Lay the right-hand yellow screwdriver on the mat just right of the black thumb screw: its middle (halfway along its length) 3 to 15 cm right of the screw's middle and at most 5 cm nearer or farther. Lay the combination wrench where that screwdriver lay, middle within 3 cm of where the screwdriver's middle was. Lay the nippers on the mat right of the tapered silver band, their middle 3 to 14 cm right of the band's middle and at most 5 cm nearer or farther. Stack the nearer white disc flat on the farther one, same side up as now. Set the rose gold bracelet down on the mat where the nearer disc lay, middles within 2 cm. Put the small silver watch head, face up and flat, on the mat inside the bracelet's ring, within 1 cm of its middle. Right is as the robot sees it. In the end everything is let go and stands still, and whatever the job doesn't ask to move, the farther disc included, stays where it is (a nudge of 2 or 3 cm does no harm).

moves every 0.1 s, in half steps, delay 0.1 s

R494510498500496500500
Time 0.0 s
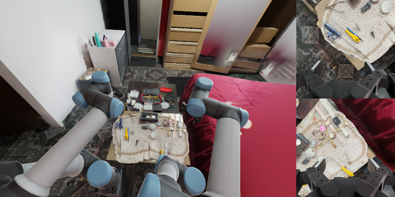C547 R570663354499600499570500428085 L445663365500600499571500430085

R474536493500486500500
R447576483500470500500
R422612468500456500500
R405640451500444500500
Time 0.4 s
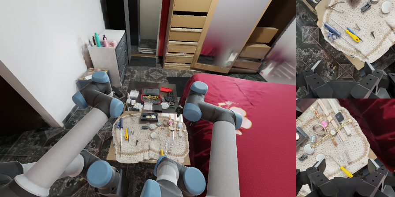C547 R562674352499600500580501440085 L445663365500600499571500430085

R397656433500438500500
R394664413500434498500
R403660399500436498500
R417648392500440498500
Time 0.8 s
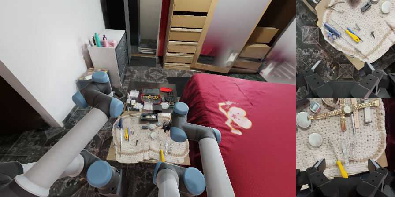C547 R543703338500600500597500477085 L445663365500600499571500430085

R435628397500448500500
R454600412500458500500
R473564439500472500500
R489530471498488500500
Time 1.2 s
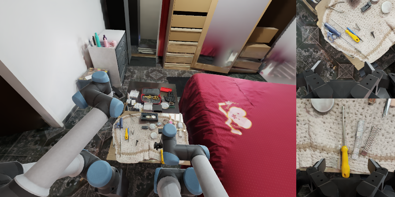C547 R534722323500600501600500505085 L445663365500600499571500430085

R498510490
R500504496
R500502496
R500502494
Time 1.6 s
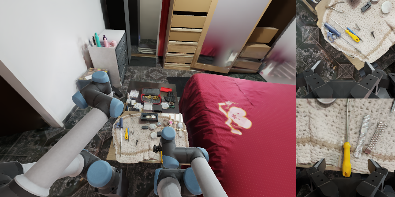C547 R533723322500600500600500506085 L445663365500600499571500430085

R500502496
R500502496
hold
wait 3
R502512498500500500460
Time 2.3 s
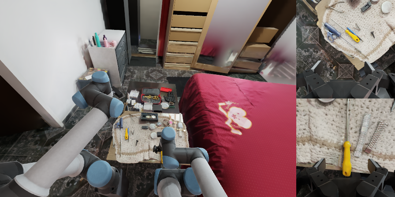C547 R533723321500600500600500506085 L445663365500600499571500430085

R502522496500500500460
R502530496500500500460
R500530496500502500463
R500532498500502500478
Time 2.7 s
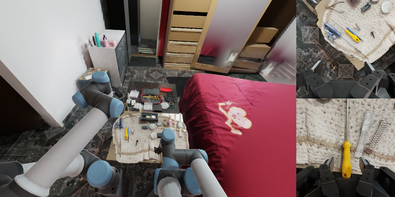C547 R534728321500600500600500506042 L445663365500600499571500430085

R500530500500500500488
R500524500
R500518500
R500512500
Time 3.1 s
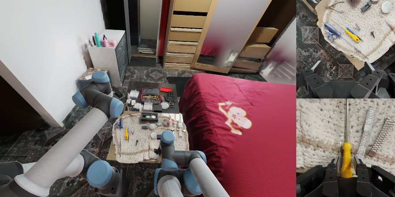C547 R534732321500600500600500506030 L445663365500600499571500430085

R500508500
R500502500500500500470
R500500500500500500470
R500500500500500500472
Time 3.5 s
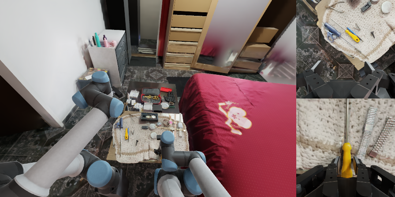C547 R534733321500600500600500506018 L445663365500600499571500430085

R500500500500500500483
R500500500500500500482
R500498500500500500482
R500492500
R500484500
R498470502500506500490
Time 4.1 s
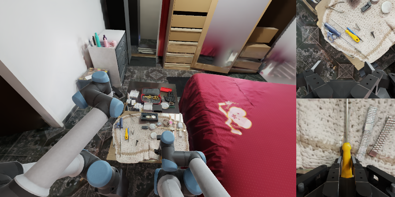C547 R534732320500600499600500506018 L445663365500600499571500430085

R496458504500512500490
R479452511502518500490
R463452514502520500490
R471468511502514500490
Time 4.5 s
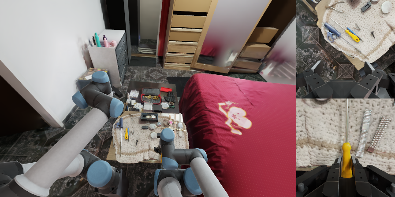C547 R530724321500600500600500496018 L445663365500600499571500430085

R488486505
hold
hold
hold
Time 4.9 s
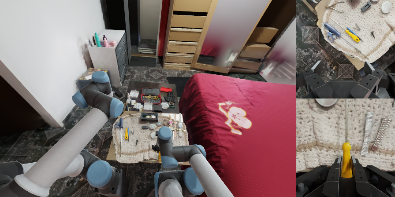C547 R529723322500600500600500493018 L445663365500600499571500430085

R490496508
R461490526
R418488546
R374498554
R352516547
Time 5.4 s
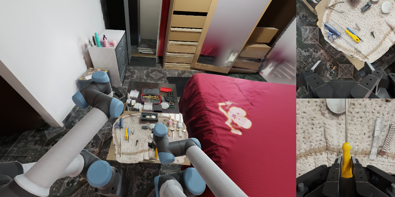C547 R516721329500600500600500493018 L445663365500600499571500430085

R355528531
R395526515
R448514507
R486502503
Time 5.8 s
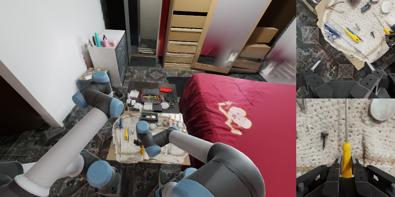C547 R496726332500600500600500493018 L445663365500600499571500430085

hold
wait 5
R500510502
R500520502
R500528500
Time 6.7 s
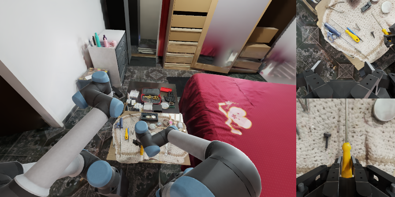C547 R496726333500600500600500493018 L445663365500600499571500430085

R502528498
R502524496
R502520496
R502516496
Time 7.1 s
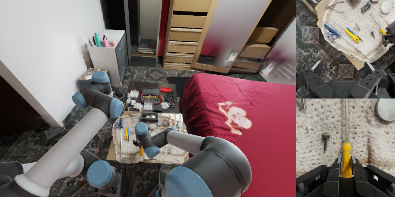C547 R495731333500600501600500493018 L445663365500600499571500430085

R504514496
R504510496
R504508496
R502506496498498500514
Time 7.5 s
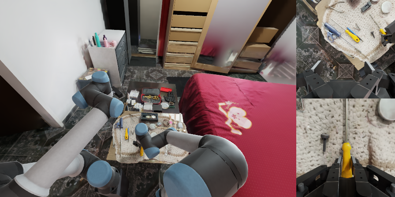C547 R495732333500600501600500493018 L445663365500600499571500430085

R502506496498498500512
R504506498498500500512
R504506498
R502494498 L494488506
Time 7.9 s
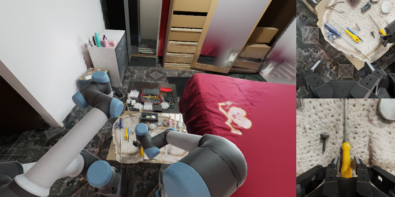C547 R496733333500600500600500493030 L445663365500600499571500430085

R500486498 L487476511
R500464500 L471450525
R500452500 L460430534
R496438502500494500500 L452416542
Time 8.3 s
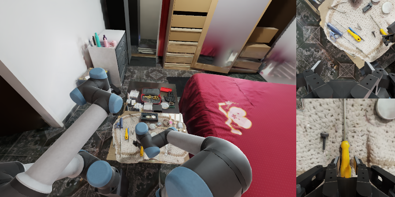C547 R496728332500600499600500493030 L441656369500600499571499430085

R492440502500488500500 L452414540
R470438509502472500491 L452414542
R453440512502462500491 L452414542
R461460512500472500492 L469446528
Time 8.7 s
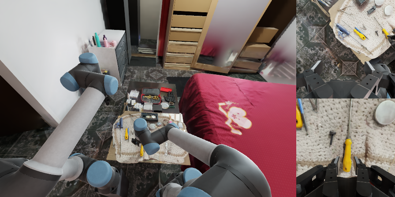C547 R492717333500600500600500508021 L432640376500600499571499430085

R482482505500490500500 L487478511
hold
hold
hold
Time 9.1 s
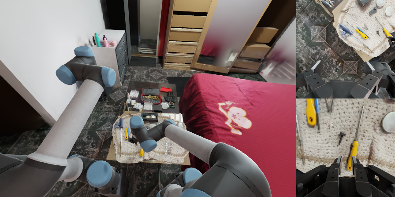C547 R490715334500600500599500512021 L431638378500600499571499430085

hold
R488498507
R453498524500496500500
R404502545500494500500
R357512555500492500500
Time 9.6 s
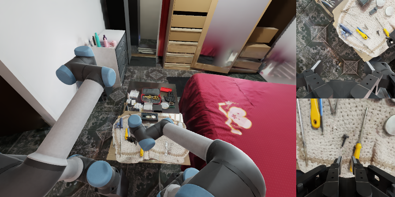C547 R482715338500600500599500514021 L431638378500600499571499430085

R324528553500492500500
R310544541500490500500
R319556525500492500500
R348556509500492500500
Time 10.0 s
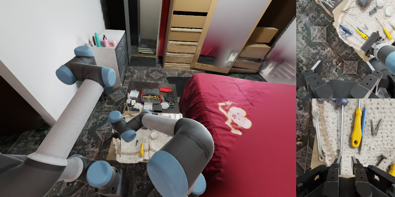C547 R449721346500600500598500520021 L431637378500600499571499430085

R400542501
R454520498
R490506498
hold
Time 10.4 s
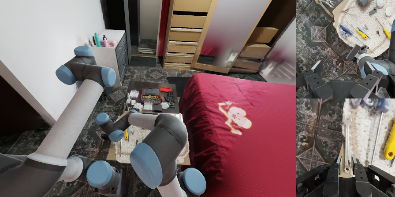C547 R437726346501600500598499522021 L431637378500600499571499430085

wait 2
R500512500
R502524498
R502532498
R502534498
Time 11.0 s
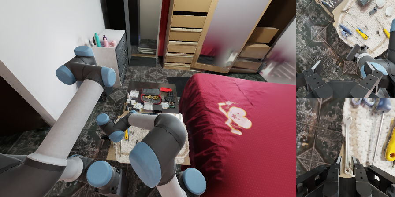C547 R437729346500600500598500522021 L431637378500600499571499430085

R502530500
R502524498
R502516498
R502514498
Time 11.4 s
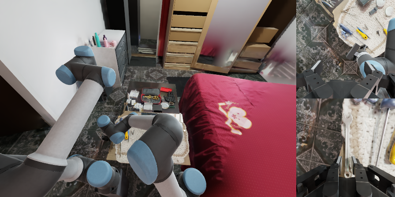C547 R437733346500600500598500522021 L431637378500600499571499430085

R502510498
R502508498
R502506498
R502506498
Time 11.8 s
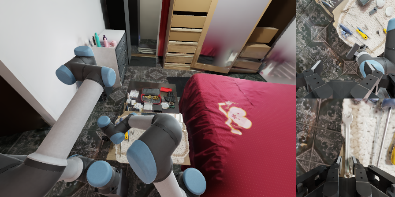C547 R437734346500600500598500522021 L431637378500600499571499430085

R502502500500502500479
R500500500500502500479
R500500500500500500481
R500500500500500500492
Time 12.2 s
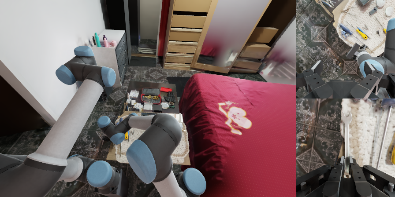C547 R437734346500600500598500521009 L431637378500600499571499430085

R500492500500500500491
R500484500500500500491
R502464500500506500491
R504450500500512500491
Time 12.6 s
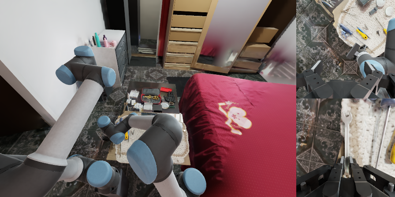C547 R437733346501600500598499521009 L431637378500600499571499430085

R524440497500526502491
R542438494500536502491
R534458496502528502491
R512478499502512500491
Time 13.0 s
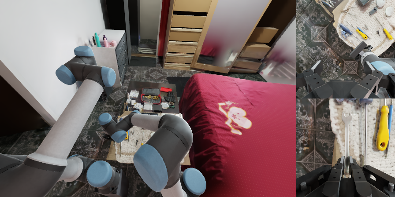C547 R443723344500600499600500502009 L431637378500600499571499430085

R500496502
R500496502
hold
R498496502
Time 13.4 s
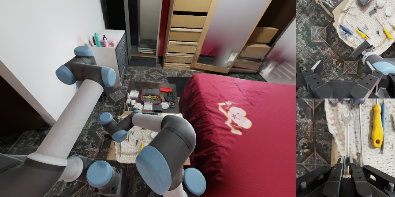C547 R443723345500600500600500502009 L431637378500600499571499430085

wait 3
R516494505
R561482517500502500491
R624468530500506500491
R682460533500508500491
R723462517500510500491
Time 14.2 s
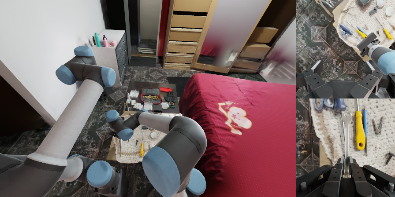C547 R461718349500600500600500499009 L431637378500600499571499430085

R746474490500510500491
R744492458500512500491
R727516429500512500491
R696536408500512500491
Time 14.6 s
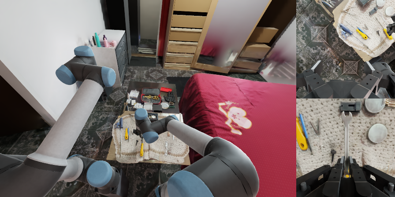C547 R506715344500600500600500492009 L431637378500600499571499430085

R657550402500510500491
R616556408500510500491
R577552426498508500491
R544536452
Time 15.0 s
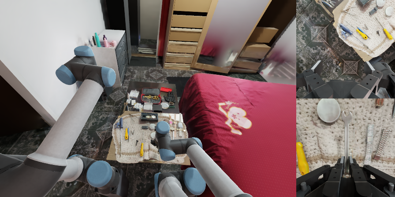C547 R530725327500600500599500485009 L431637378500600499571499430085

R517516479
R504506492
R500504496
R500504498
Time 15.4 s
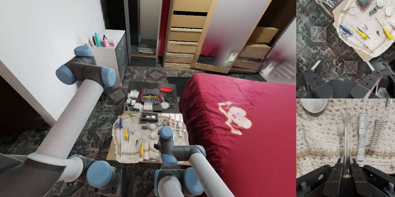C547 R532726325500600500599499485009 L431637378500600499571499430085

hold
hold
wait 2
R500510498
R500520498
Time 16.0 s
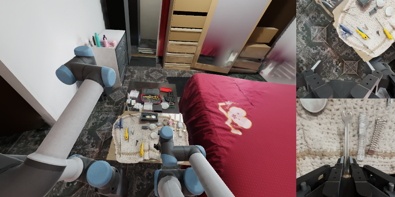C547 R532727324500600500599500485009 L431637378500600499571499430085

R500528498
R500530500
R500524500
R500518500
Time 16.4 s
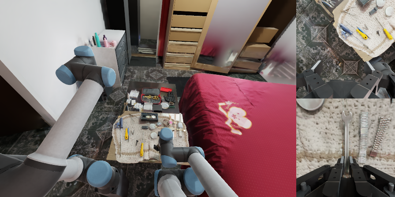C547 R532732324500600500599500485009 L431637378500600499571499430085

R500512500
R500510500
R500506500
R500504498
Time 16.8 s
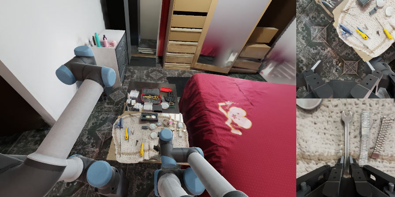C547 R532734325500600500599500485009 L431637378500600499571499430085

R500504498500500500514
R500504498500500500510
R500502500500500500510
hold
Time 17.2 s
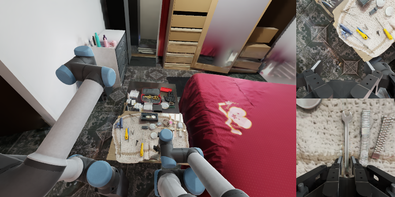C547 R532734324500600500599500485019 L431637378500600499571499430085

R500492500
R500484500
R500468504500494500500
R498458506502488500500
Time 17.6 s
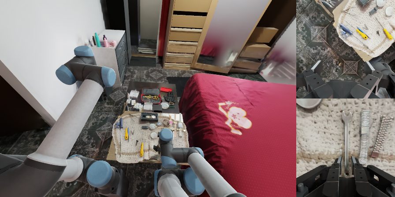C547 R532732324500600499599499486019 L431637378500600499571499430085

R493452524502474500540
R486452539502464500540
R490468533500472500540
R495486514500488500539
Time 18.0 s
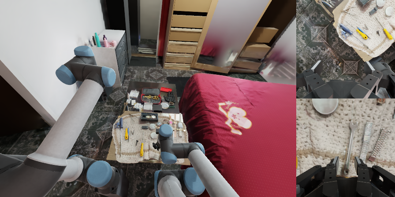C547 R530724329500600500600500504046 L431637378500600499571499430085

R500498502500500500526
R500498502500500500514
hold
hold
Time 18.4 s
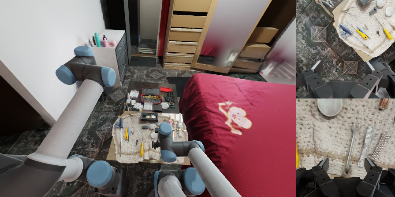C547 R530724329500600500600500504072 L431637378500600499571499430085

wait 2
R497496514500498500500
R486492549500490500500
R472494591500478500500
R460504624500470500500
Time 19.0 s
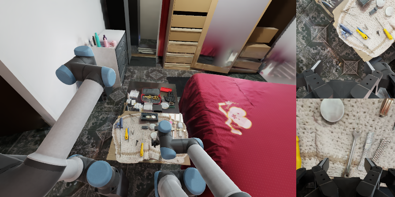C547 R528723337500600500600500510072 L431637378500600499571499430085

R452520634500468500500
R452532620500472500500
R464530580500482500500
R482518535500492500500
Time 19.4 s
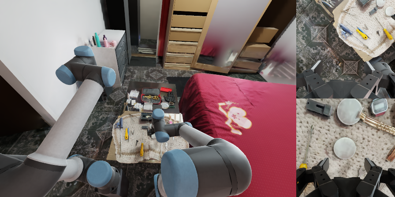C547 R520727359500600500596500527072 L431637378500600499571499430085

R494504508
R500500500
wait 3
R500512500
R500524500
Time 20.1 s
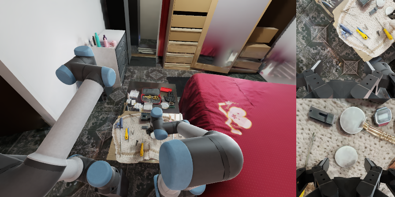C547 R520728360500600500596500528072 L431637378500600499571499430085

R500532498
R500532498
R500526496
R500522498
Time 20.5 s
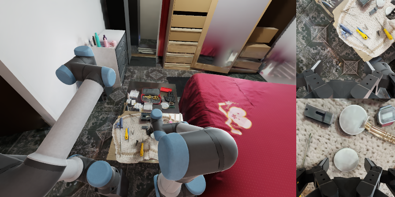C547 R520733360500600500596500528072 L431637378500600499571499430085

R500514496
R500512496
R500508496
R500508496
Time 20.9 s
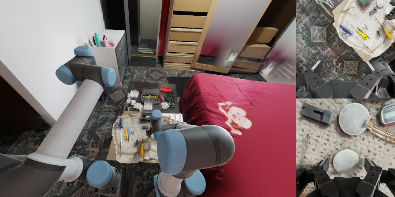C547 R520735360500600500596500528072 L431637378500600499571499430085

R500504498498500500460
R500502498498500500460
R500502498498500500460
R500502498500500500460
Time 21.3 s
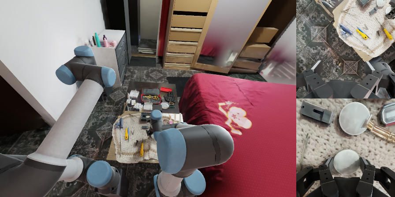C547 R519735360500600500596500528052 L431637378500600499571499430085

R500502498500500500460
R500502498500500500460
R500494498500500500460
R500486498
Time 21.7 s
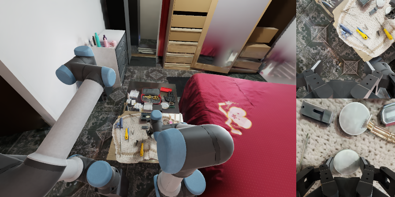C547 R519735360500600500596500528052 L431637378500600499571499430085

R500470500500506500490
R500460504500512500490
R497452524500526500490
R496452540500536500490
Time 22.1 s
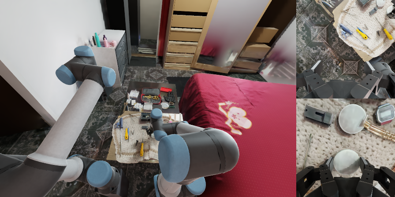C547 R519729361500600500598500521052 L431637378500600499571499430085

R496468534500528500490
R499486514500512500490
hold
hold
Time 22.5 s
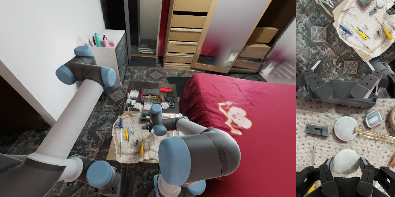C547 R519725365500600499600500509052 L431637378500600499571499430085

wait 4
R500498506500504500490
R499498518500514500490
R496498534500530500490
R494500548500542500490
R493502554500550500490
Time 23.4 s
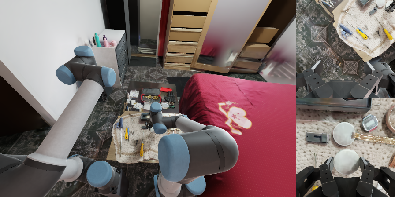C547 R518724370500600500600500494052 L431637378500600499571499430085

R493504556500550500490
R495506552500548500490
R496506544500538500490
R497506528500526500490
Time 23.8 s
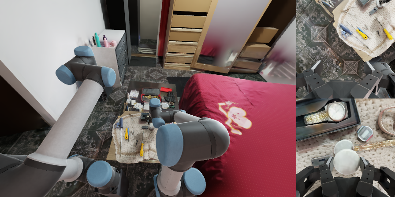C547 R517725379500600500593500464052 L431637378500600499571499430085

R499504512498512500490
hold
hold
hold
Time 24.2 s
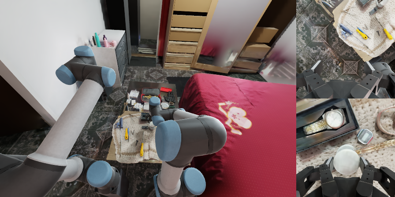C547 R517725381500600500592500460052 L431637378500600499571499430085

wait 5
R500510500
R500520500
R500528500
R500528498
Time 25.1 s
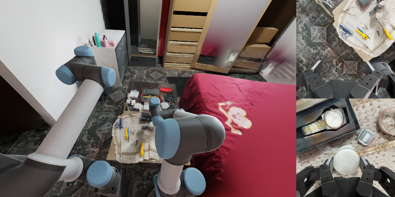C547 R517727381500600500591500460052 L431637378500600499571499430085

R500524496
R500520496
R500514496
R502510496
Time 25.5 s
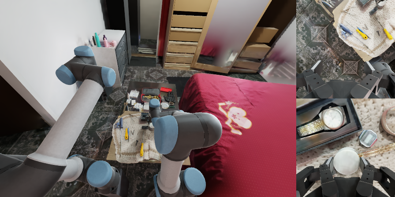C547 R516731382500600500591500460052 L431637378500600499571499430085

R502508496
R500508496
R500506494500500500515
R500504494500500500515
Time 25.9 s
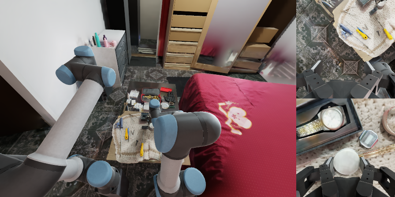C547 R517732382500600500591500459052 L431637378500600499571499430085

R500502494500498500515
R500502496500498500509
R500494496
R500484498
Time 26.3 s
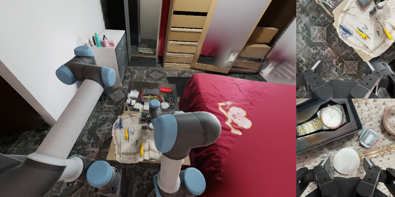C547 R517732381500600500592500460067 L431637378500600499571499430085

R502468500500494500500
R504458502500488500500
R520452509500488500483
R535450516500494500483
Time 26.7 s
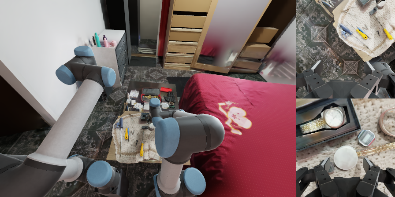C547 R518726381500600499594500465066 L431637378500600499571499430085

R529466515502498500484
R512484507
hold
hold
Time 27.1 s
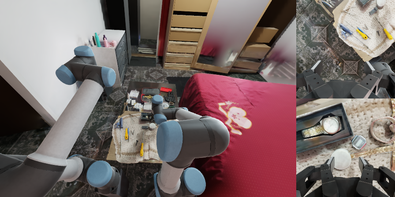C547 R521722383500600500594500465050 L431637378500600499571499430085

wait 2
R520504509
R559514523
R575520528
R551514518
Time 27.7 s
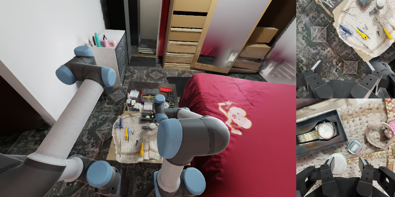C547 R530724386500600500594500466050 L431637378500600499571499430085

R516506503
hold
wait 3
R500512500
R500522500
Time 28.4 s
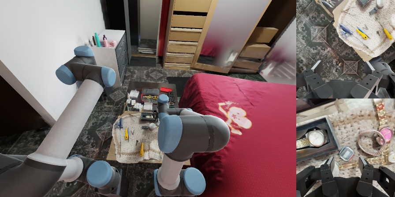C547 R532725387500600500594500466050 L431637378500600499571499430085

R500530500
R500530498
R500530498
R500530498
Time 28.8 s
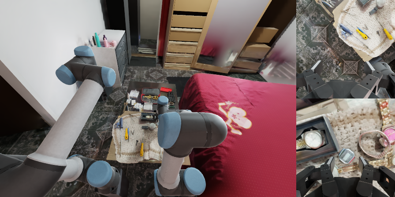C547 R532730387500600500594500466050 L431637378500600499571499430085

R500526500
R500520500
R500514500
R500512498
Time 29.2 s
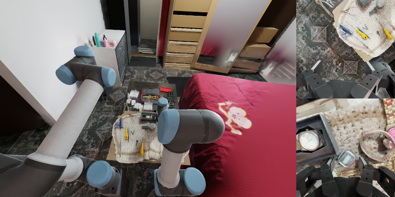C547 R532733387500600500594500466050 L431637378500600499571499430085

R500508498
R500506498
R500504500498500500460
R500504500498500500460
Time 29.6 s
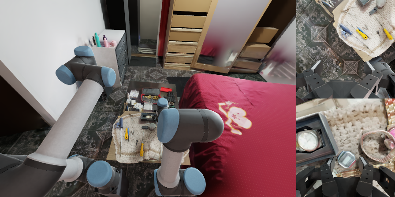C547 R532734387500600500594500466048 L431637378500600499571499430085

R500502500500500500460
R500502500500500500463
R500500500500500500462
R500500500498500500462
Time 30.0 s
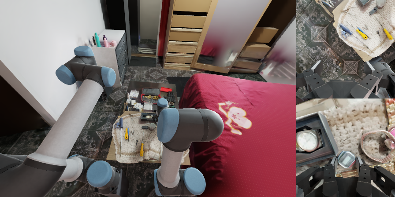C547 R532735387500600500594500466038 L431637378500600499571499430085

R500492500
R500484500
R498468498502496500490
R498454496
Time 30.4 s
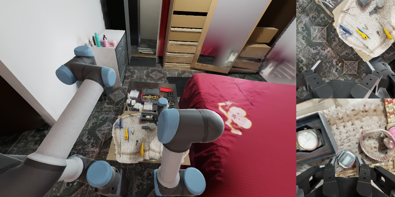C547 R532733386500600499594500466038 L431637378500600499571499430085

R489446481
R480446465
R483464473
R494482490
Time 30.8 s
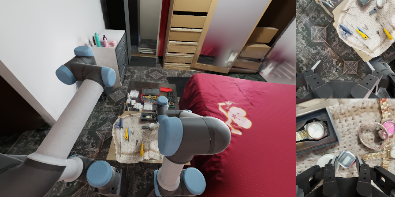C547 R529724382500600500595500467038 L431637378500600499571499430085

R500498500
hold
R472504453
R427516365
R416522328
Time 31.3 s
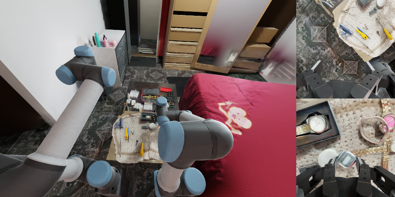C547 R524725372500600500595500467038 L431637378500600499571499430085

R449514388
R486504467
hold
hold
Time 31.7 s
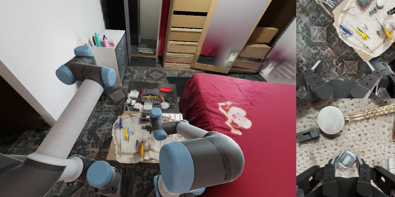C547 R518727358500600500595500467038 L431637378500600499571499430085

hold
R500508502
R500520502
R500528500
R500528498
R500524498
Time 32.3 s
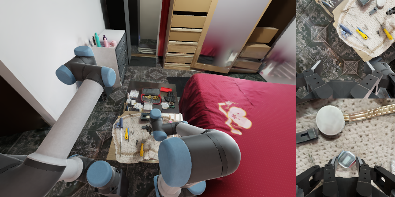C547 R518731359500600500595500467038 L431637378500600499571499430085

R500520498
R500514498
R500510498
R500506498
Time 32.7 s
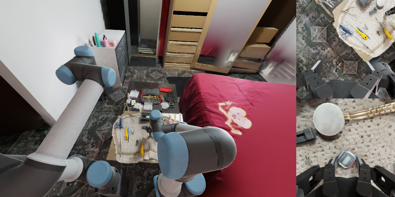C547 R518733359500600500595500467038 L431637378500600499571499430085

R500506498
R500504498498498500514
R500504498498498500514
R500502498500498500514
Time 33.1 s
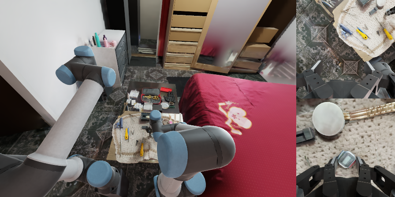C547 R518734359500600500595500468044 L431637378500600499571499430085

R500502500500500500508
R500494500
R500486500
R502468502500494500500
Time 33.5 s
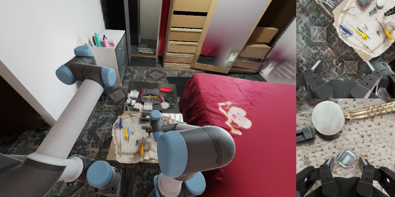C547 R518733358500600499595500468052 L431637378500600499571499430085

R504458506500488500500
R515450519502474500517
R526452531502464500517
R521468525502472500516
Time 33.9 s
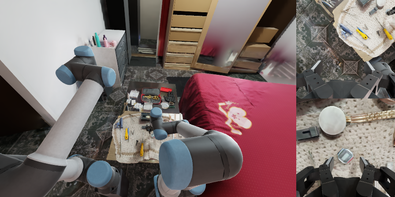C547 R520726361500600500598500481066 L431637378500600499571499430085

R511484511500488500500
R500496502
R500496502
R500496504
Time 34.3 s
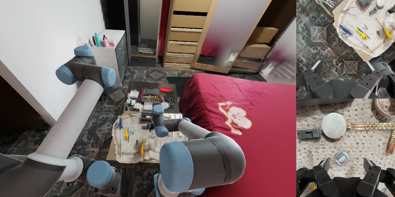C547 R521724362500600499599500487069 L431637378500600499571499430085

R500496504
hold
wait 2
R502500504500498500500
R509498512500492500500
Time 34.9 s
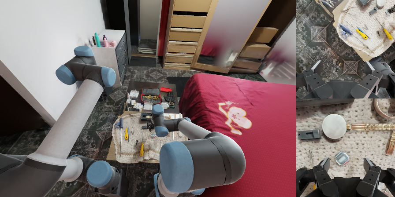C547 R521724362500600500599500487069 L431637378500600499571499430085

R517498525500484500500
R526498537500476500500
R534500546500468500500
R543500554500464500500
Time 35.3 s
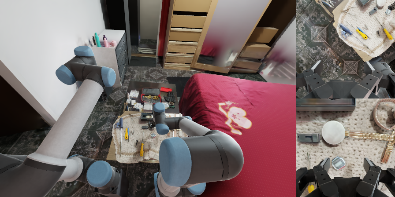C547 R526723368500600500600500501069 L431637378500600499571499430085

R551502560500460500500
R557502561498458500500
R559502559498456500500
R559502555498458500500
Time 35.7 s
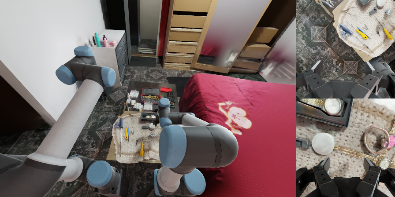C547 R534723378500600500597500524069 L431637378500600499571499430085

R557504551500462500500
R554504545500466500500
R548504538500470500500
R537504526500478500500
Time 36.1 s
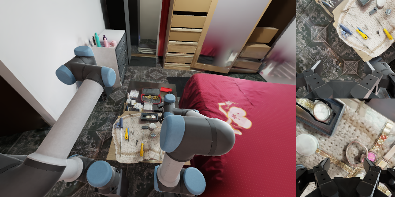C547 R546723389500600500588499548069 L431637378500600499571499430085

R523504517498486500500
R510504508
R502502502
hold
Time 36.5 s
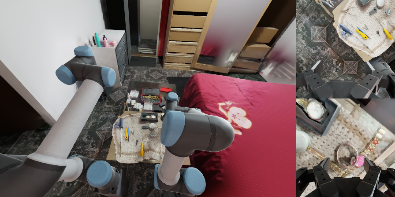C547 R548723391500600500584500554069 L431637378500600499571499430085

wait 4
R502514500502500490500
R502524500505498478500
R502532500505498470500
R502532498505496470500
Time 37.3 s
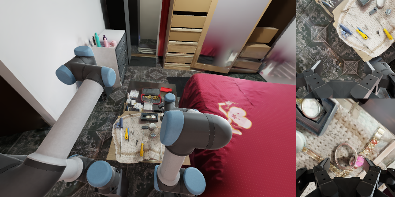C547 R549726391512599502583489554069 L431637378500600499571499430085

R500534498501498482500
R500534498502498492500
R498526498
R500520498
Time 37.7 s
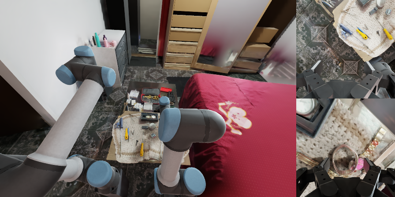C547 R549731391520598504582482555069 L431637378500600499571499430085

R498512498
R500510496
R500506496500500500460
R500504496500500500460
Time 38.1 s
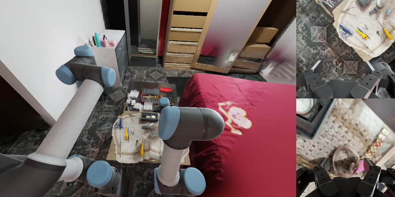C547 R549733391520598504582482555067 L431637378500600499571499430085

R498502498498500500460
R500502498498500500460
R500502498498500500460
R500502498500500500460
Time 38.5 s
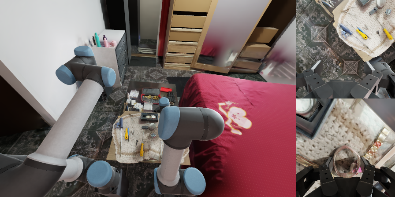C547 R549733391520598503582482555054 L431637378500600499571499430085

R500494498
R500486498
R496466496499502512490
R494452496497502522490
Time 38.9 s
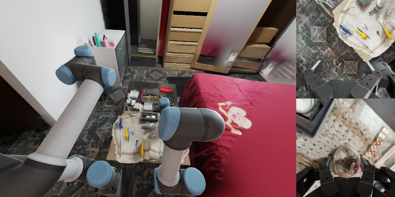C547 R549731390518598503582483555054 L431637378500600499571499430085

R479440483495502530490
R466438470495500530490
R473458475497500520490
R490480490500500508490
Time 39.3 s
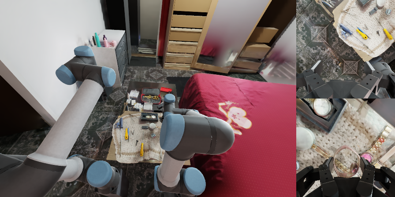C547 R544721386500600500584500554054 L431637378500600499571499430085

hold
R500496502
hold
hold
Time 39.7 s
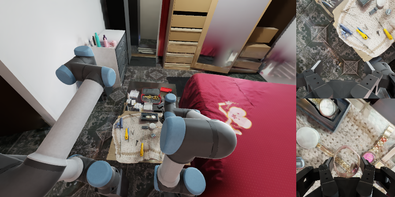C547 R544721386500600500584500554054 L431637378500600499571499430085

hold
R463504472500496500490
R389516403500490500490
R336530336500484500490
R360528341500486500490
R432516411500492500490
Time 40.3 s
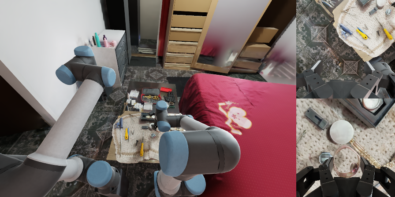C547 R521725363500600500579500561054 L431637378500600499571499430085

R483504475
hold
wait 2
R500510500
R500520500
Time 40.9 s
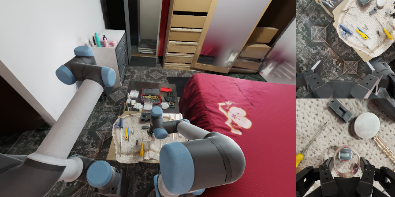C547 R519726360500600500579500561054 L431637378500600499571499430085

R500528500
R500530498
R500526498
R500520498
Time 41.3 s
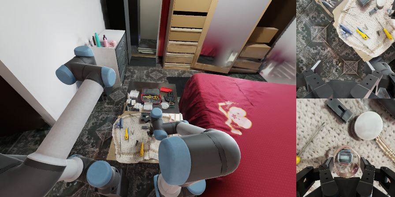C547 R519730360500600500579500561054 L431637378500600499571499430085

R500514498
R500512498
R500510498
R500508498
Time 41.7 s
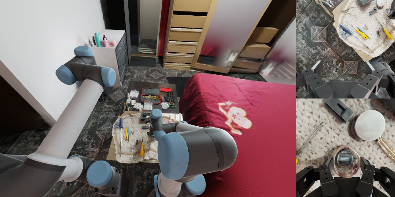C547 R519732360500600500579500561054 L431637378500600499571499430085

R500506496500500500515
R500504496500500500515
R500504498500500500515
R500502498498500500510
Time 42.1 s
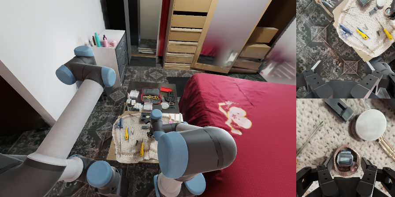C547 R519733360500600500579500561069 L431637378500600499571499430085

R500494498
R500484500
R498468504502494500500
R496460506502488500500
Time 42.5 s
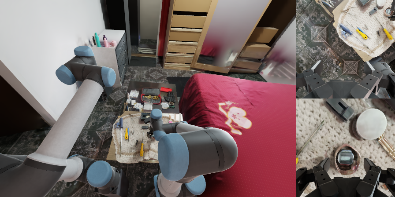C547 R519731360500600499579500562069 L431637378500600499571499430085

R485452519502478500487
R473452529500470500487
R477468525500478500488
R490486510500490500500
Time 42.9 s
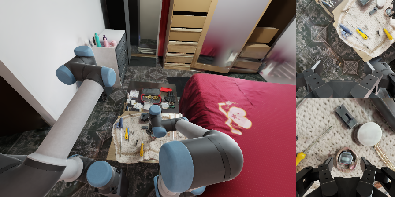C547 R516723364500600500568500573056 L431637378500600499571499430085

hold
hold
R494496510
R480492535
R457486568
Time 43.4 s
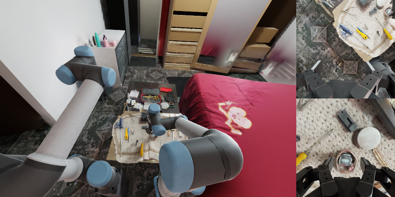C547 R514722366500600500568500573056 L431637378500600499571499430085

R435484599
R412486620
R392492631
R376500632
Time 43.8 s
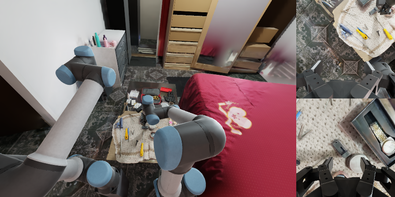C547 R499719386500600500568500573056 L431637378500600499571499430085

R368508625
R365516611
R372522594
R387526572
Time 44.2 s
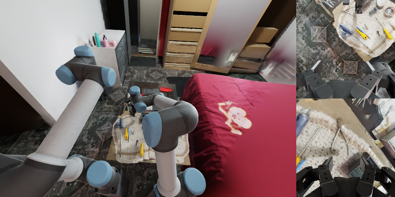C547 R475721408500600500568500573056 L431637378500600499571499430085

R412524550
R443518529
R475510513
R494504502
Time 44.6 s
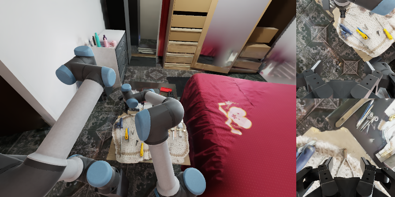C547 R463724414500600500568500573056 L431637378500600499571499430085

R500502500
hold
hold
R500512498500500500470
R500522496500500500470
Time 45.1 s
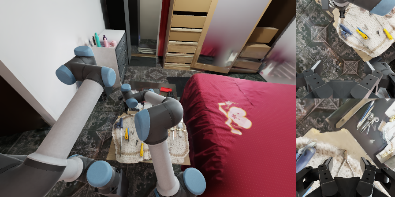C547 R463724414500600500568500573054 L431637378500600499571499430085

R500530496500500500472
R500530496500500500487
R502532496
R502532496
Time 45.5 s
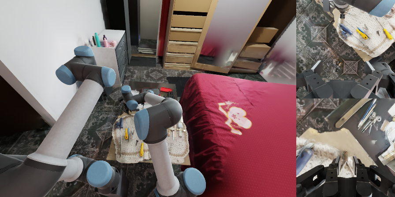C547 R463729414500600500568500573026 L431637378500600499571499430085

R500530498
R500524498
R500518498
R502514498
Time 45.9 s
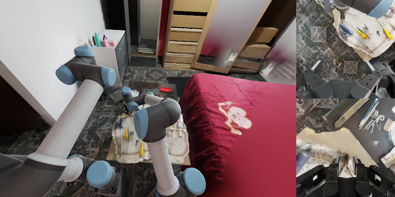C547 R463733414500600500568500573026 L431637378500600499571499430085

R502510498
R502508498
R500506498
R500506500
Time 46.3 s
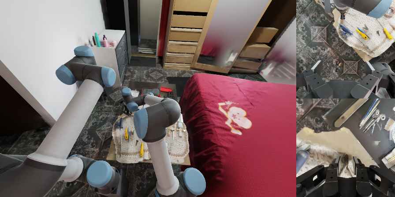C547 R463734414500600500568500573026 L431637378500600499571499430085

R500502500498500500474
R500500500500500500474
R500498500500500500476
R500498502500500500491
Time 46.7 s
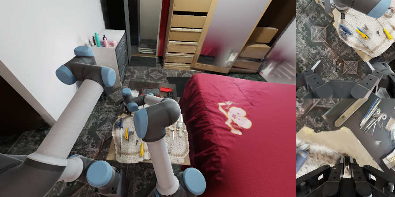C547 R463734414500600500568500573009 L431637378500600499571499430085

R500490500500500500491
R500482500500500500491
R504458498500506500491
R506438498500512500491
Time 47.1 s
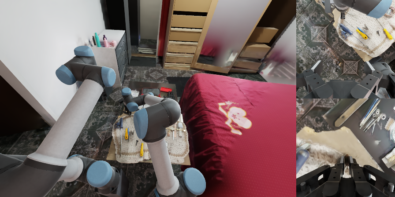C547 R463732413500600499568500573009 L431637378500600499571499430085

R527422485500526500491
R547422472502536500491
R539446476502528500491
R518474491502512500491
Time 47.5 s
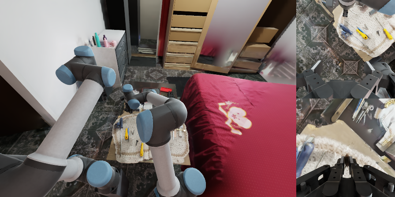C547 R470720409500600500581500559009 L431637378500600499571499430085

R502494502
R502496500
R500496500
R500496500
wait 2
R514494501500502500491
R556488501500508500491
R616480498500514500491
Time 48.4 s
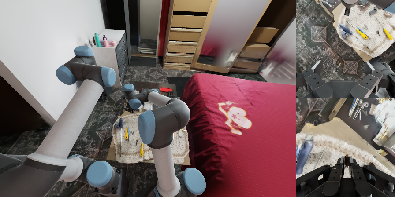C547 R473719409501600500582500558009 L431637378500600499571499430085

R674474490500522500491
R715472472500528500491
R742476444500534500491
R748484412500536502491
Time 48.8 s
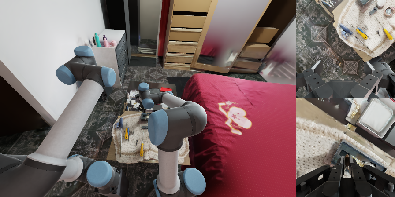C547 R509714404501600499590500543009 L431637378500600499571499430085

R740494380500538502491
R717506353502538500491
R684520337502540500491
R648534331502538500491
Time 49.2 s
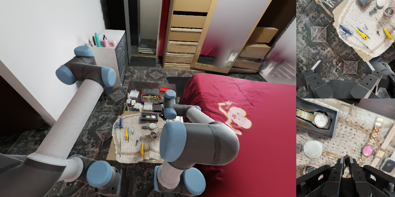C547 R551715379500600500598500520009 L431637378500600499571499430085

R610544336500536500491
R577548352500530500491
R548546378500526500491
R528540409500520500491
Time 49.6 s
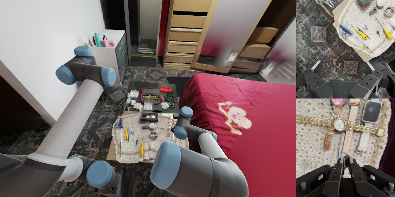C547 R567723351500600500600500499009 L431637378500600499571499430085

R513526445500512500491
R505512478
R502504494
hold
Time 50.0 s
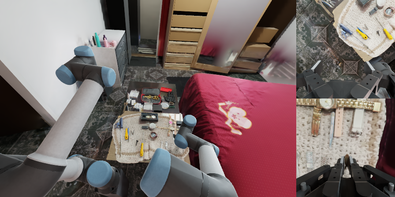C547 R569726344500600500600500494009 L431637378500600499571499430085

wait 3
R498512500
R498522500
R498528500
R500528500
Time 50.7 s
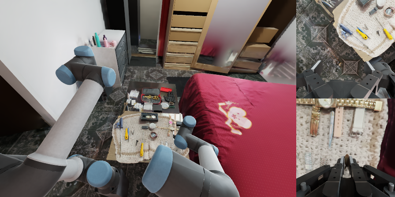C547 R569729344500600500600500494009 L431637378500600499571499430085

R500524498
R498518498
R498512498
R498510500
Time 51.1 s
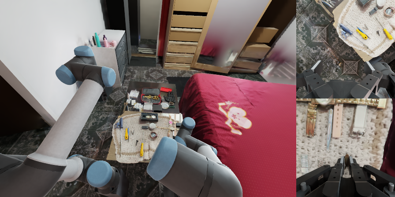C547 R569733344500600500600500494009 L431637378500600499571499430085

R500508500
R500504500
R500502498500500500514
R498502498500500500512
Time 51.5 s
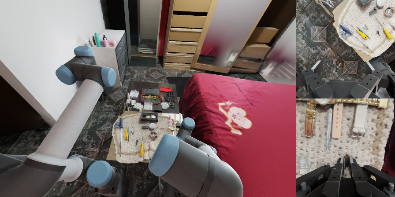C547 R569734344500600500600500494009 L431637378500600499571499430085

R498502500500500500512
hold
R500492500
R500484500
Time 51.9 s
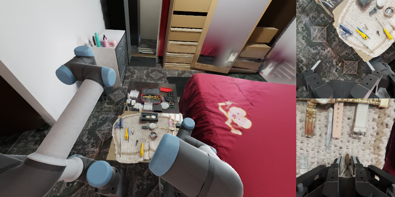C547 R568734344500600500600500494021 L431637378500600499571499430085

R500456500
R502436502
R502418504
R502418504
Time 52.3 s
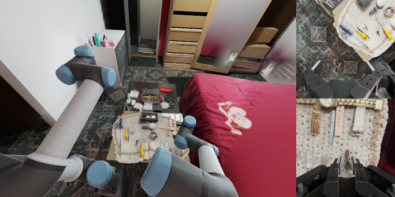C547 R569724344500600499600500494021 L431637378500600499571499430085

R500418502
R500418502
R500418502500500500540
R502418504500500500540
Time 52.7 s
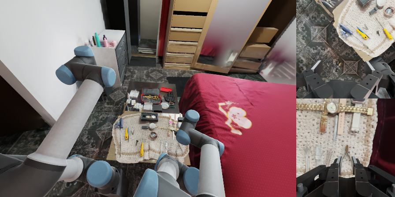C547 R568709344500600499600500494023 L431637378500600499571499430085

R502448502500500500540
R500476502502500500540
R500498502502500500537
R500498502500500500525
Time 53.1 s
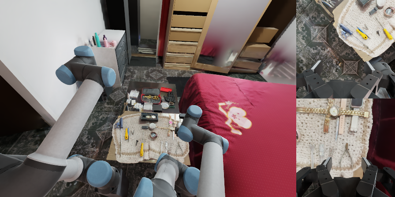C547 R569703344500600500600500494073 L431637378500600499571499430085

R500500500500500500512
hold
hold
hold
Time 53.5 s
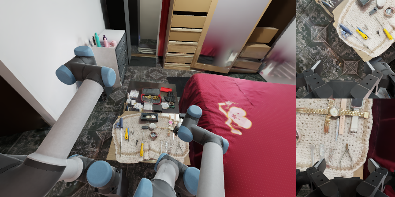C547 R569703344500600500600500494085 L431637378500600499571499430085

hold
hold
hold
hold
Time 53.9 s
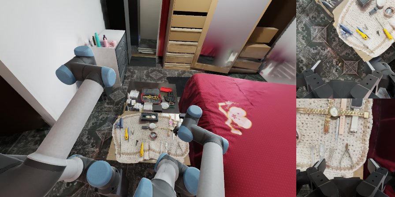C547 R569703344500600500600500494085 L431637378500600499571499430085

hold
hold
hold
hold
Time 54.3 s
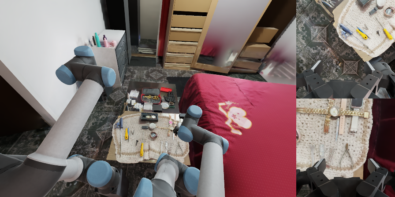C547 R569703344500600500600500494085 L431637378500600499571499430085

hold
hold
hold
hold
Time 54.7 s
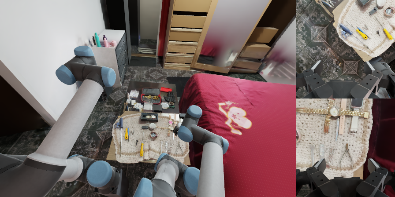C547 R569703344500600500600500494085 L431637378500600499571499430085

done
